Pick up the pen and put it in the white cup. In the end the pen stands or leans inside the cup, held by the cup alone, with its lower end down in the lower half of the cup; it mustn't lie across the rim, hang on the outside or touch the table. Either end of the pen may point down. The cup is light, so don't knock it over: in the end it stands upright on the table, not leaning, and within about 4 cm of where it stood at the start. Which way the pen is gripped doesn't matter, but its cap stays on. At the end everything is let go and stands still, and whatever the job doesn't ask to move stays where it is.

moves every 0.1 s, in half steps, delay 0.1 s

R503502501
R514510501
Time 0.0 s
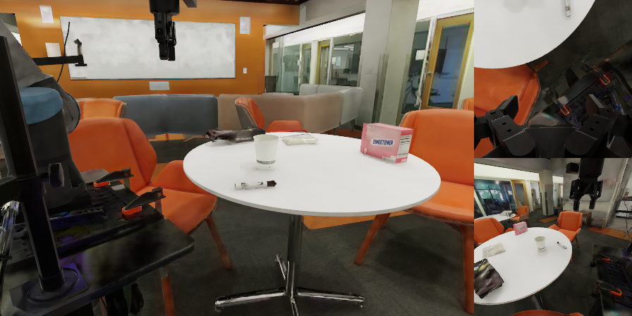C518 R453495451499600500500500400085

R530522504501498497500
R546536505502498495500
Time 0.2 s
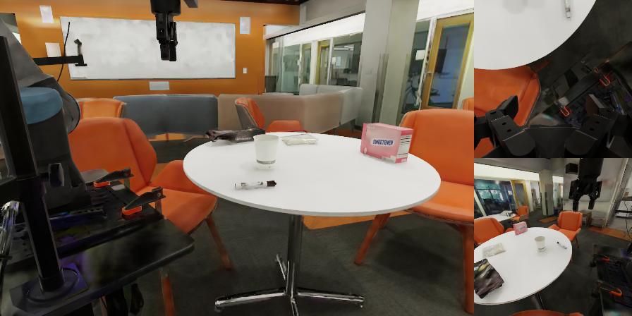C518 R456496452500600501501501400085

R557550505503498494500
R568562504503498494500
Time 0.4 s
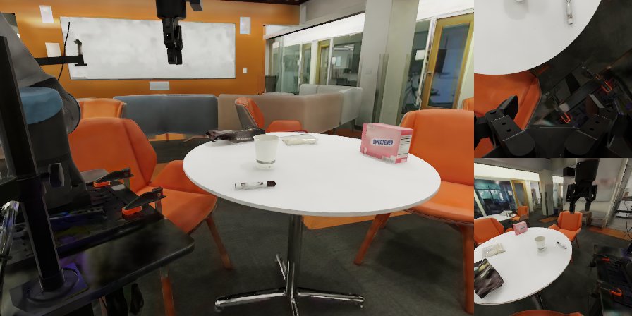C518 R459499452502600501501501400085

R575574505502498492500
R581582502502496492500
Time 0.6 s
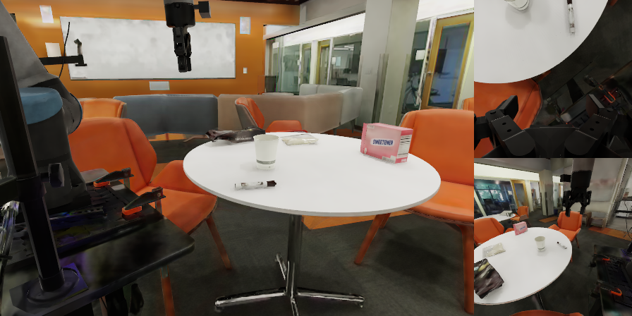C518 R466504453505600503502503400085

R581590499501496490500
R580596493503496489500
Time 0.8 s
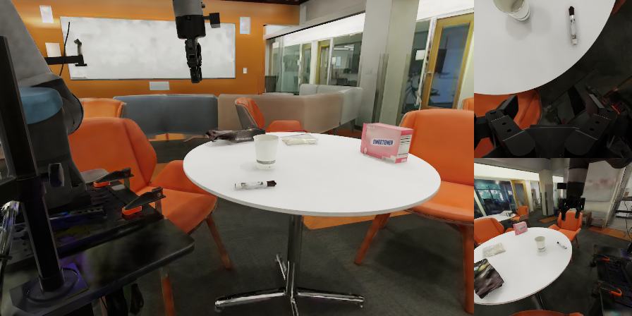C518 R476513453509600504504503400085

R577604491502496487500
R571606484502496487500
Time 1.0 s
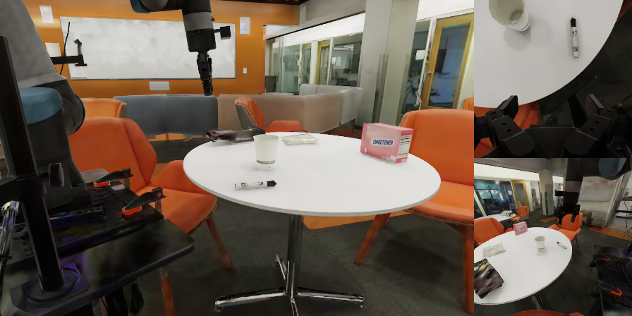C518 R484522452514599505505504400085

R565608481501496488500
R556606477501496488500
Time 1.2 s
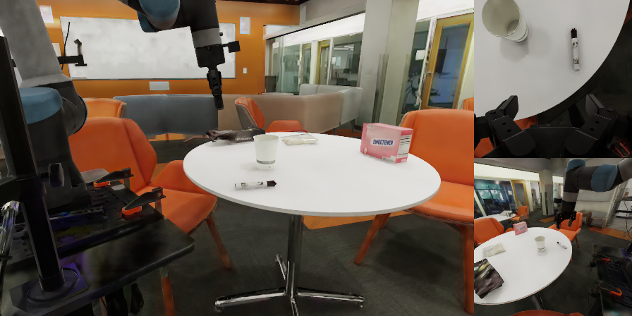C518 R490531451518598506506504400085

R548604476501494488500
R538600473500494487500
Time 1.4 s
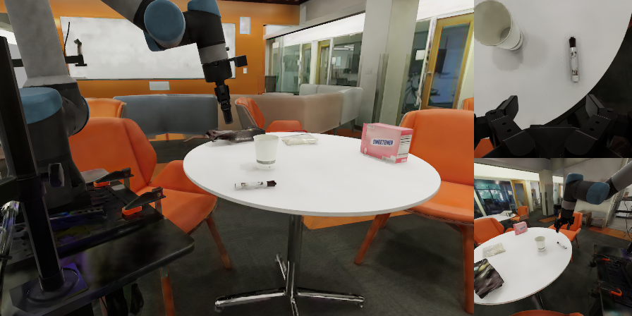C518 R496540449522597506508504400085

R528594471500496487500
R518588470500496487500
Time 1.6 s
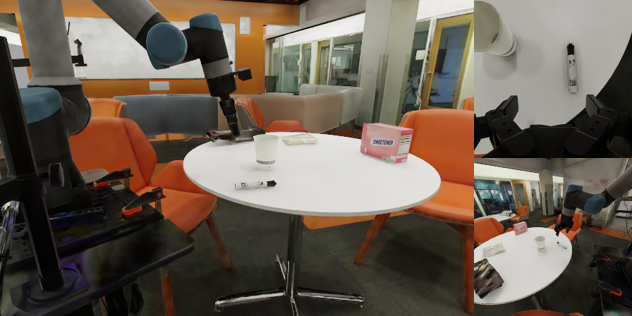C518 R498546447526596506510504401085

R512580471499496489500
R505572472499496489500
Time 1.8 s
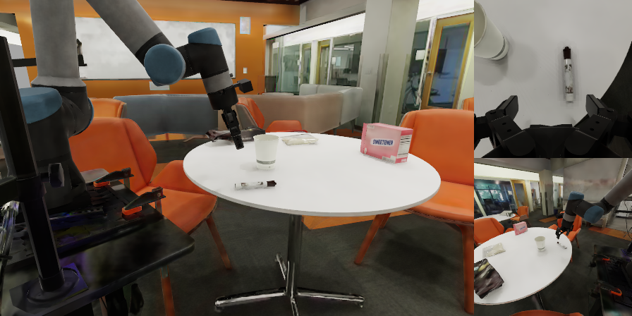C518 R501555444531595507512503401085

R499562473498498492500
R493554474498498492500
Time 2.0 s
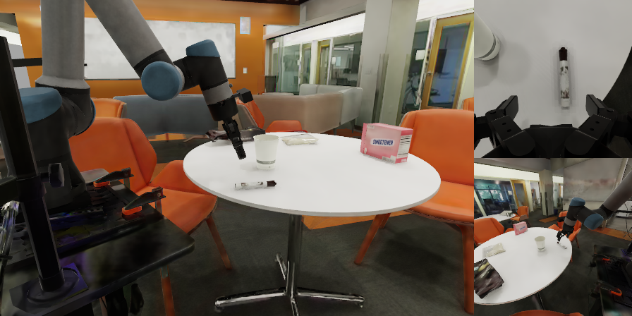C518 R502561442535593507512502401085

R490546478498498492500
R488538482498496492500
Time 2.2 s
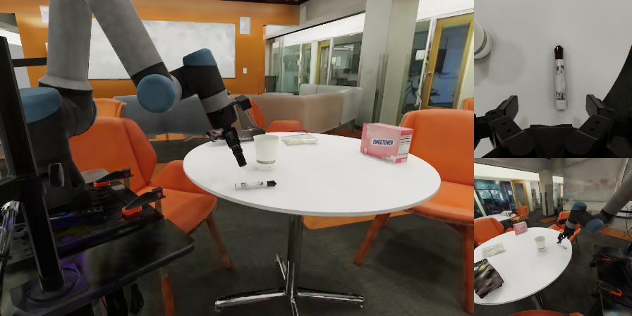C518 R502565439538592506513501401085

R488530486
R489522488499498498500
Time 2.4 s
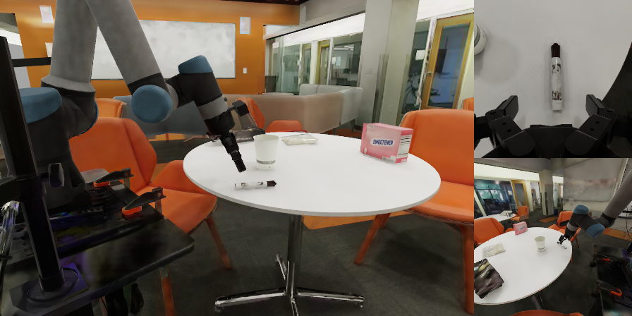C518 R501567438540592506514500401085

R491516491
R491510496
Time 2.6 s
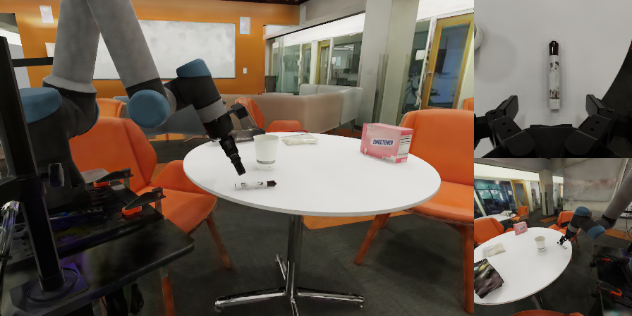C518 R501568437541591506514500401085

R493506499
R493506499
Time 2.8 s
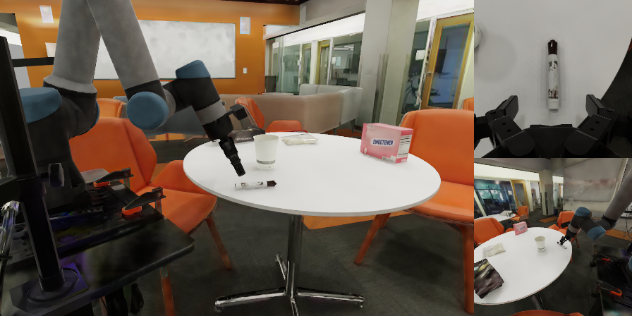C518 R501569437541591506514500401085

R493506499
R494504501
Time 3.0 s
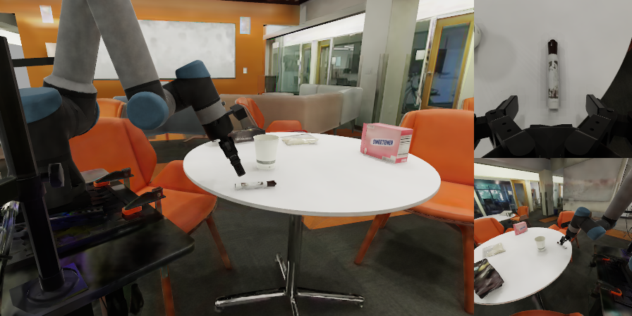C518 R500569437540591506514500401085

R496502500
hold
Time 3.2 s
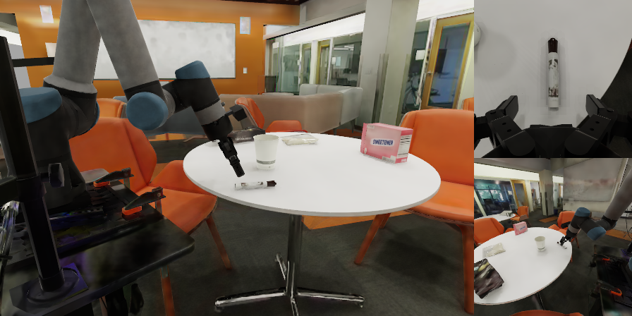C518 R500569437540591506515500401085

hold
hold
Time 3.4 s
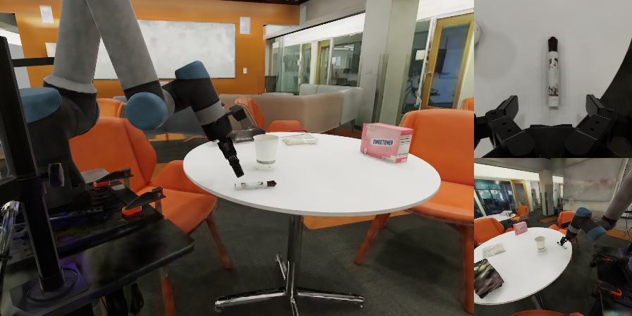C518 R500569437540592506514500401085

hold
R502510499501500493494
R504522498502500487494
R505530497502500483482
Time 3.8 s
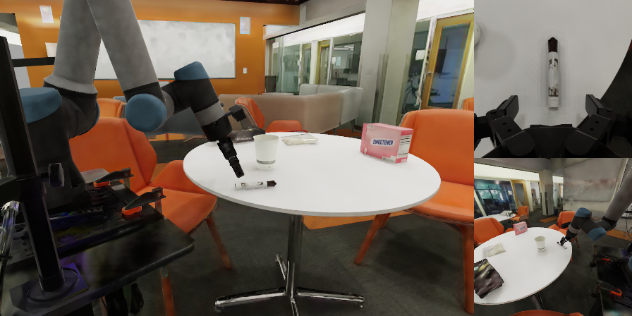C518 R500570437542590506514500401082

R506532499503500485487
R504530500501500486476
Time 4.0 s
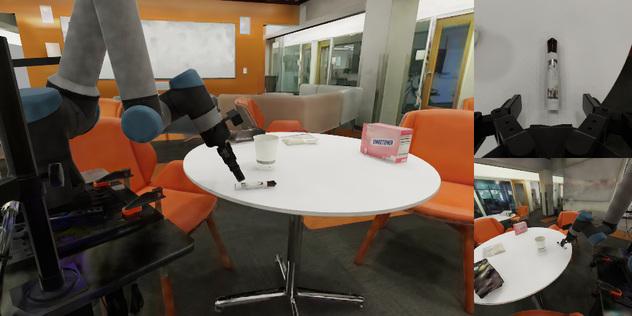C518 R501573437548587507514500401066

R504528500501502486487
R502520499501502490476
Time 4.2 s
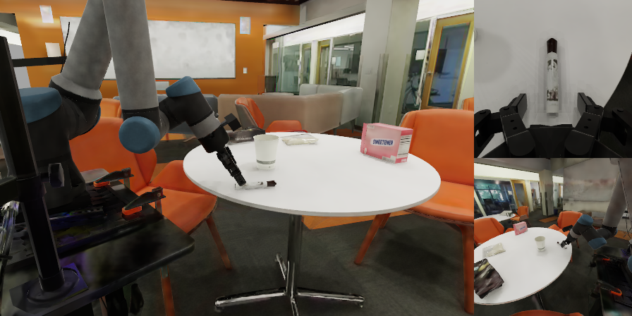C518 R501576437552585507514500401053

R502516499502500495487
R500508500500500500460
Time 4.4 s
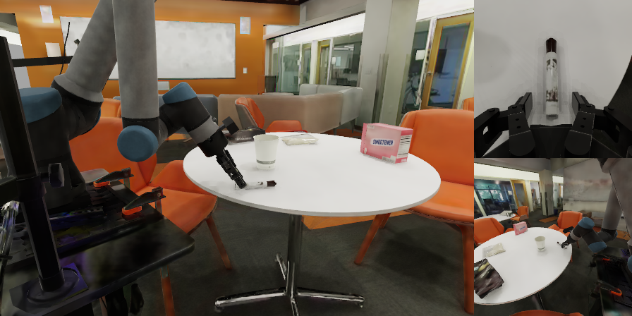C518 R502577437554584508514500401046

R500504500500500500460
R500500500500500500463
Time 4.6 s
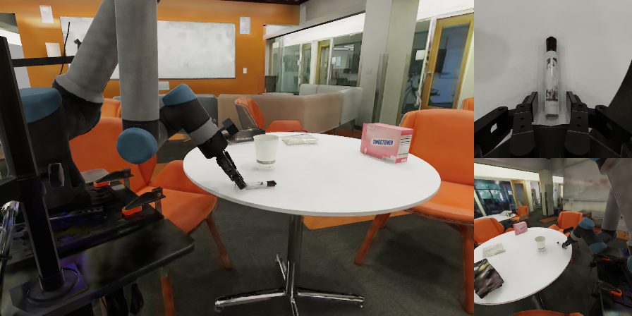C518 R501578437554584508514500401021

R500500500500500500479
R500502500500500500484
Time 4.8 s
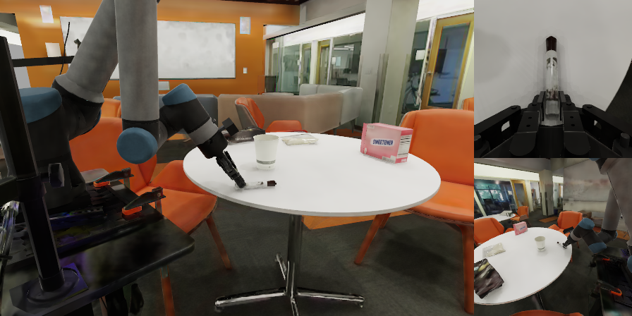C518 R501578437554584508514500401016

R500500500500500500484
R500500500500500500484
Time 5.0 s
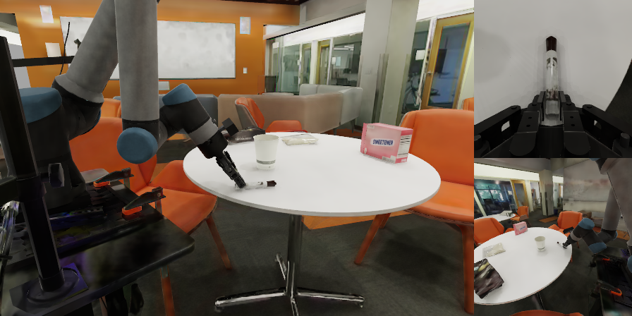C518 R501578437554584508514500401016

hold
hold
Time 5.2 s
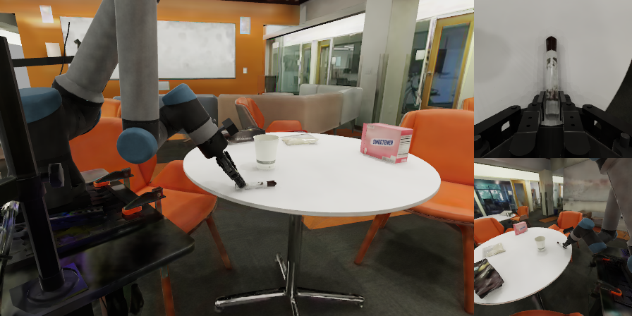C518 R501578437554584508514500401016

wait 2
R501484502
R501470502499500503490
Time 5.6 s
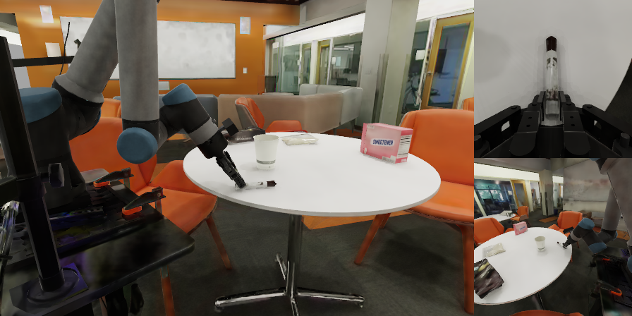C518 R501577437554584508514500401016

R503442505498500513490
R502426508496500522490
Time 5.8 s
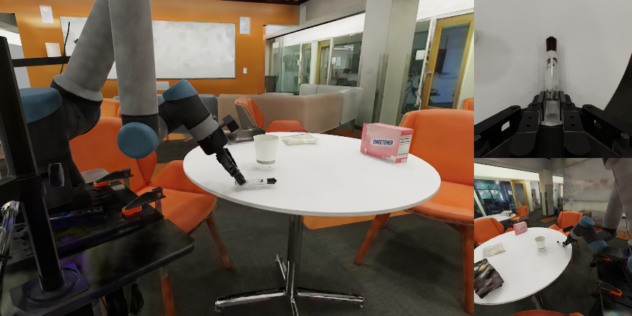C518 R501574437551586507514500401016

R508404519496500530490
R510398527496500534490
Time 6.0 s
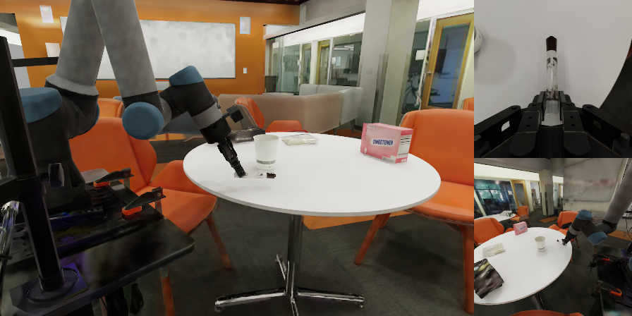C518 R501568438545589506514500401016

R515398540496500539490
R518402547494500540490
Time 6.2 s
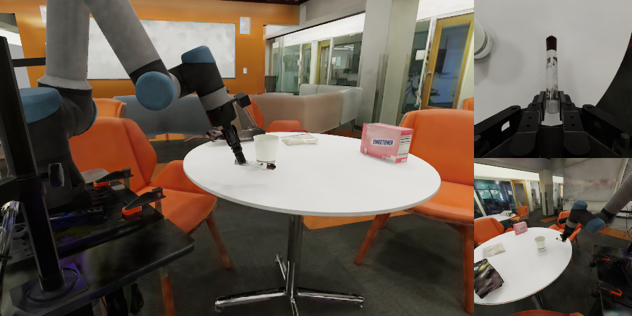C518 R502556441531595505514500401016

R522408558494500540490
R522412563493500538490
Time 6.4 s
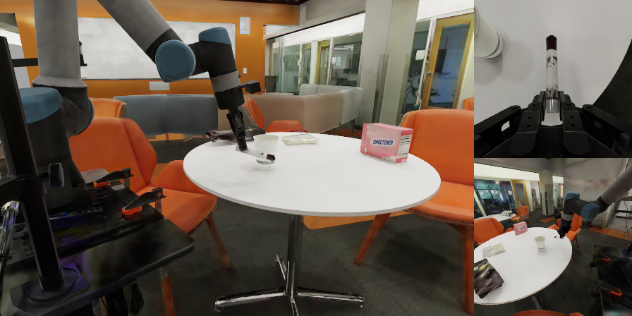C518 R503550445521598503514500401016

R524418569496500539490
R525424573494500540490
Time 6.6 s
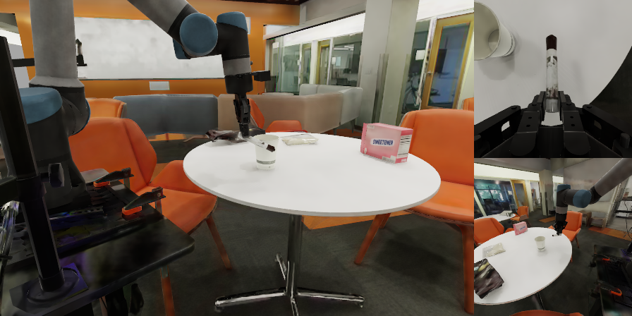C518 R505541452505600501514500401016

R527428576494500540490
R528432578494500540490
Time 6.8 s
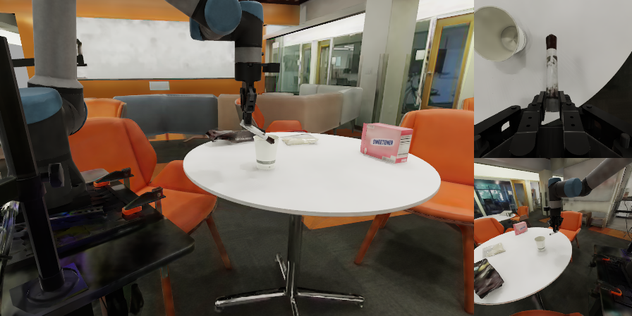C518 R508534459492600499514500401016

R528436581494500540490
R529438584494500540490
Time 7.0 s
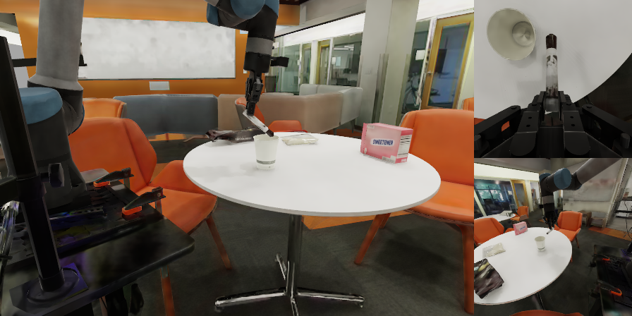C518 R510529465482598497514500401016

R526446577496500539490
R524452569495500537490
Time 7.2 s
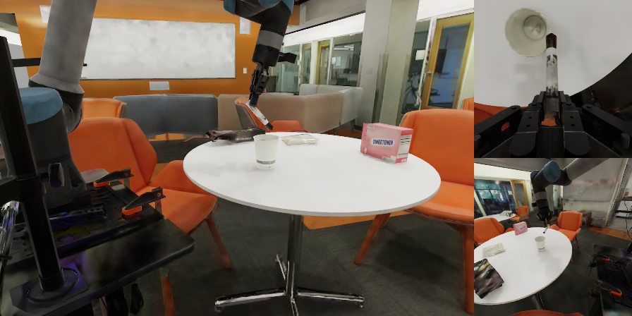C518 R513522474467594495514500401016

R519464551496500530490
R516474542497500524490
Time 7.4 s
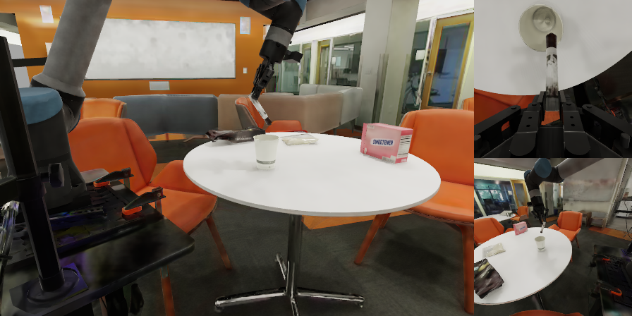C518 R514519479457590493514499401016

R509488520499500512490
R504496512
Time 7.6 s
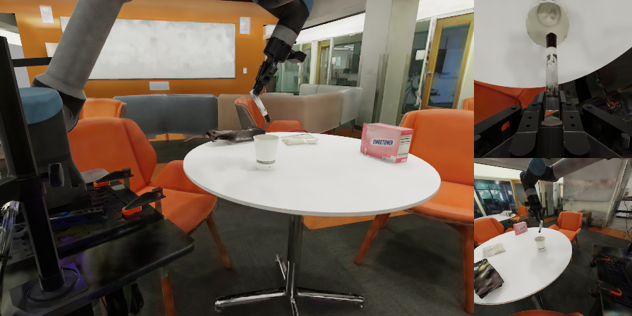C518 R515517481453588493514500401016

hold
hold
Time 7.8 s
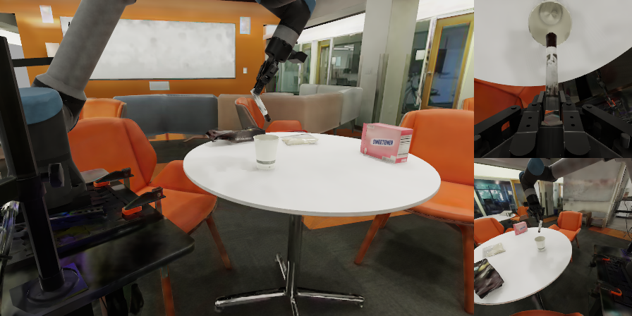C518 R515517482452588493514500401016

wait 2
R508518502500500504490
R521568505497500515490
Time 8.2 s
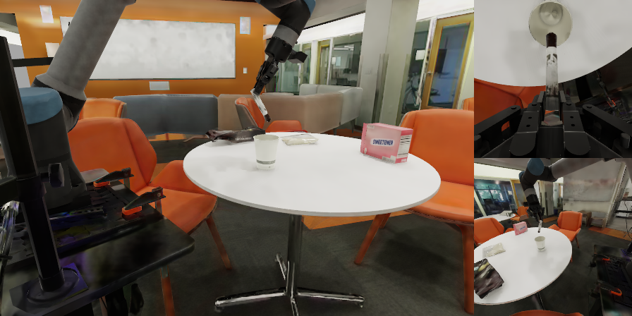C518 R515517482452587493514500401016

R533630507496500530490
R533670507495500537490
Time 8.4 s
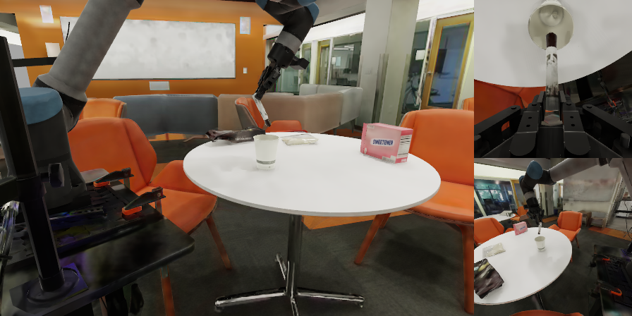C518 R517524482447585492514500401016

R527668504496502534490
R516622500497502524490
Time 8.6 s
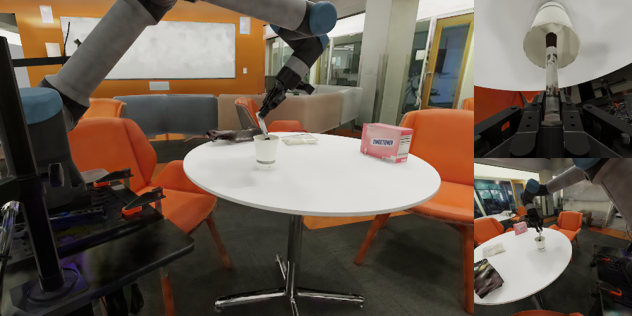C518 R520540483438578491514500401016

R508560498499500512490
R504516498
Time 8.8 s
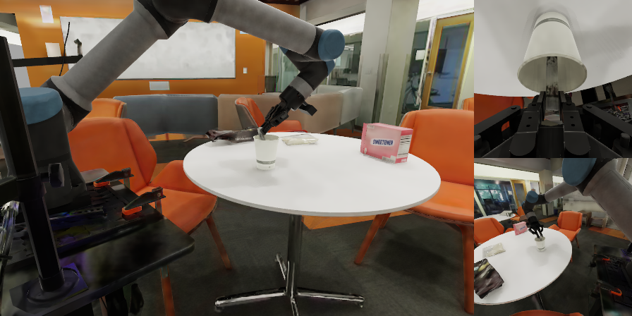C518 R521551483432572490514500401017

hold
hold
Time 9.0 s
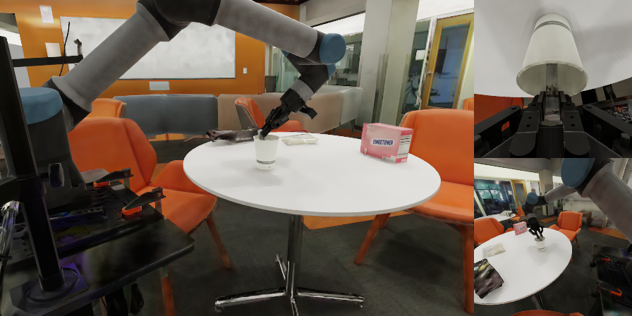C518 R521551483432572490514500401017

hold
R502500499500500500516
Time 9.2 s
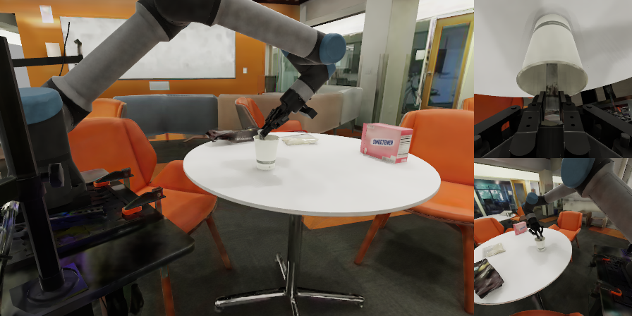C518 R522551483432572490514500401017

R500500500500500500516
R500502500500500500516
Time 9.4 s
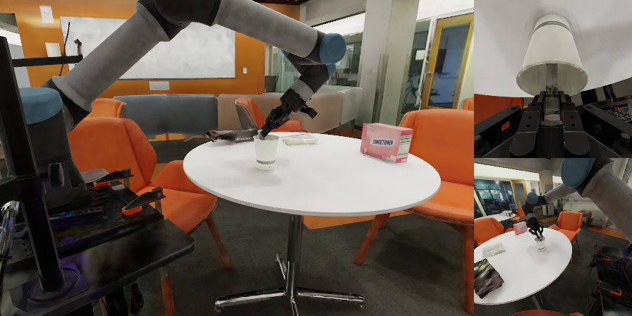C518 R522551483432572490514500401026

R500502500500500500507
hold
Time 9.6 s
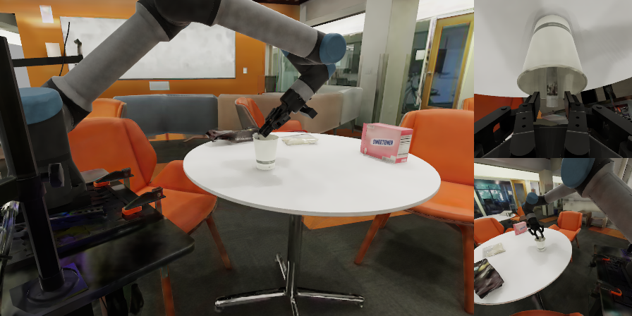C518 R522551483432572490514500401033

hold
hold
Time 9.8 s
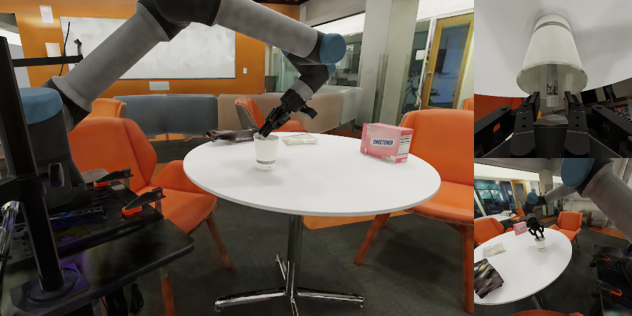C518 R522551483432572490514500401033

hold
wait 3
R504486500500500500523
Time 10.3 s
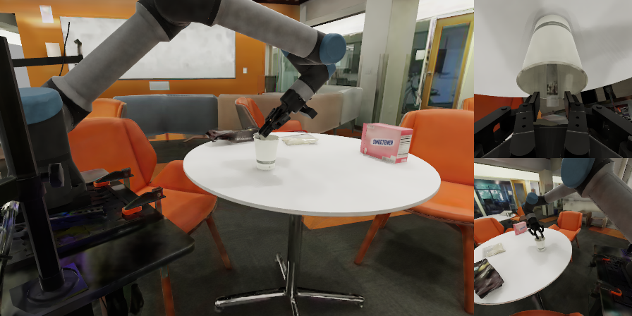C518 R522551483432573490514500401033

R509472500500500500523
R520446503500500500540
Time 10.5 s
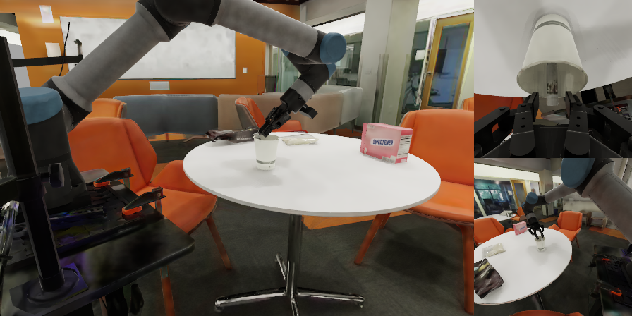C518 R522549483432572490514500401048

R527430504500500500537
R537418505500500500528
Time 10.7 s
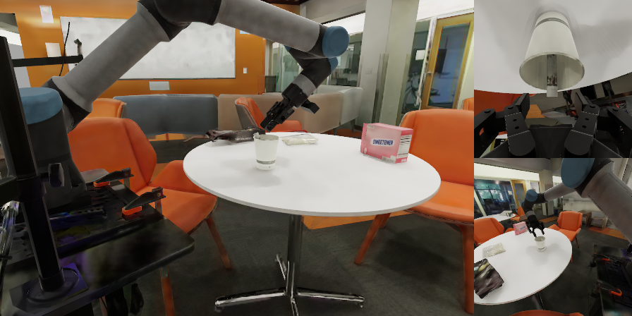C518 R524543483432572490514500401071

R541416505500500500515
R537430505
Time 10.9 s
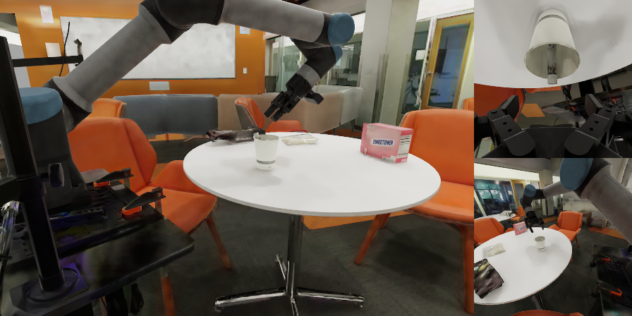C518 R527538484431572490514500401084

R529446503
R514474501
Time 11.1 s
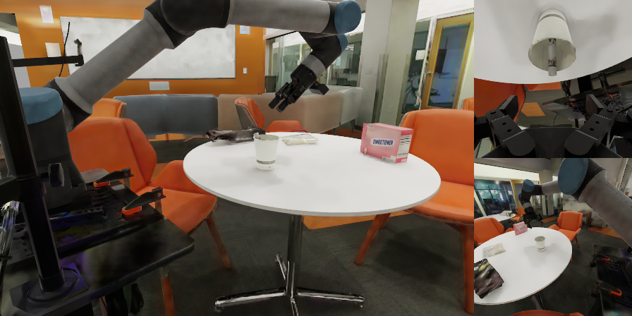C518 R531530484431572490514500401085

R507488501
hold
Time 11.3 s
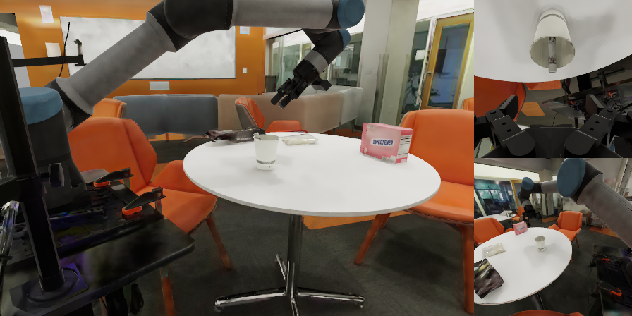C518 R531529484431572490514500401085

hold
hold
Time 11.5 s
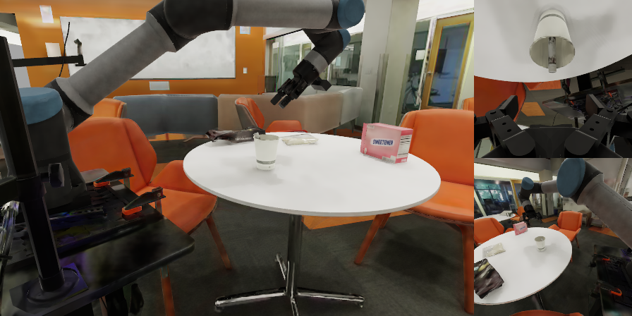C518 R531529484431572490514500401085

hold
hold
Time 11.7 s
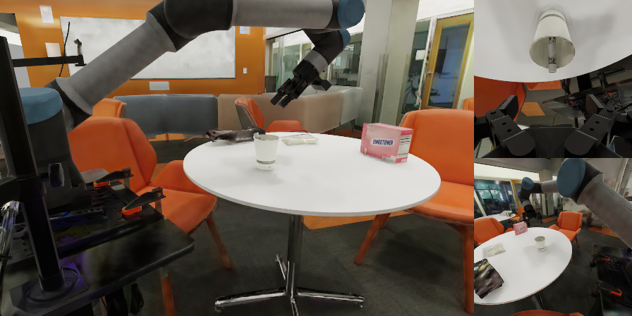C518 R531529484432572490514500401085

hold
hold
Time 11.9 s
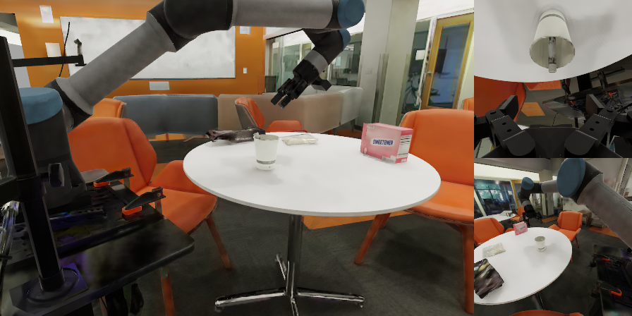C518 R531529484432572490514500401085

hold
hold
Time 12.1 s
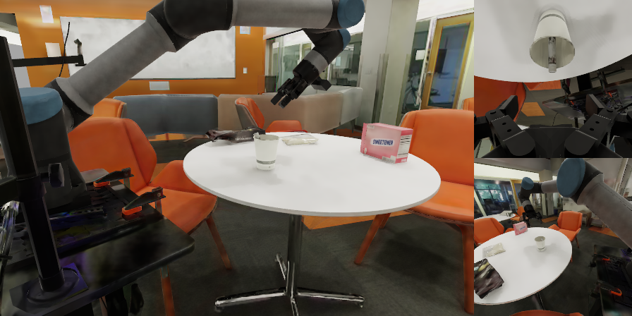C518 R531529484432572490514500401085

hold
hold
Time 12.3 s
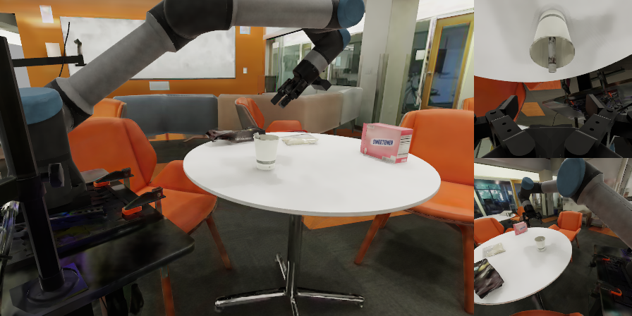C518 R531529484432572490514500401085

hold
hold
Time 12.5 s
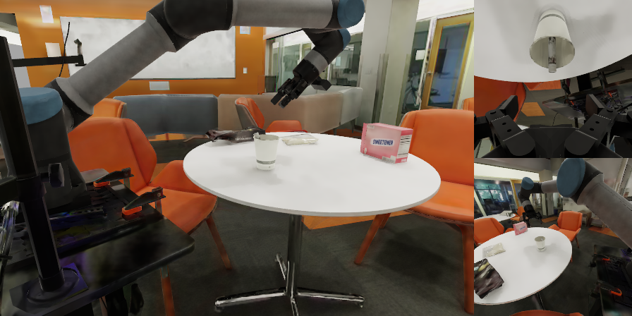C518 R531529484432572490514500401085

done
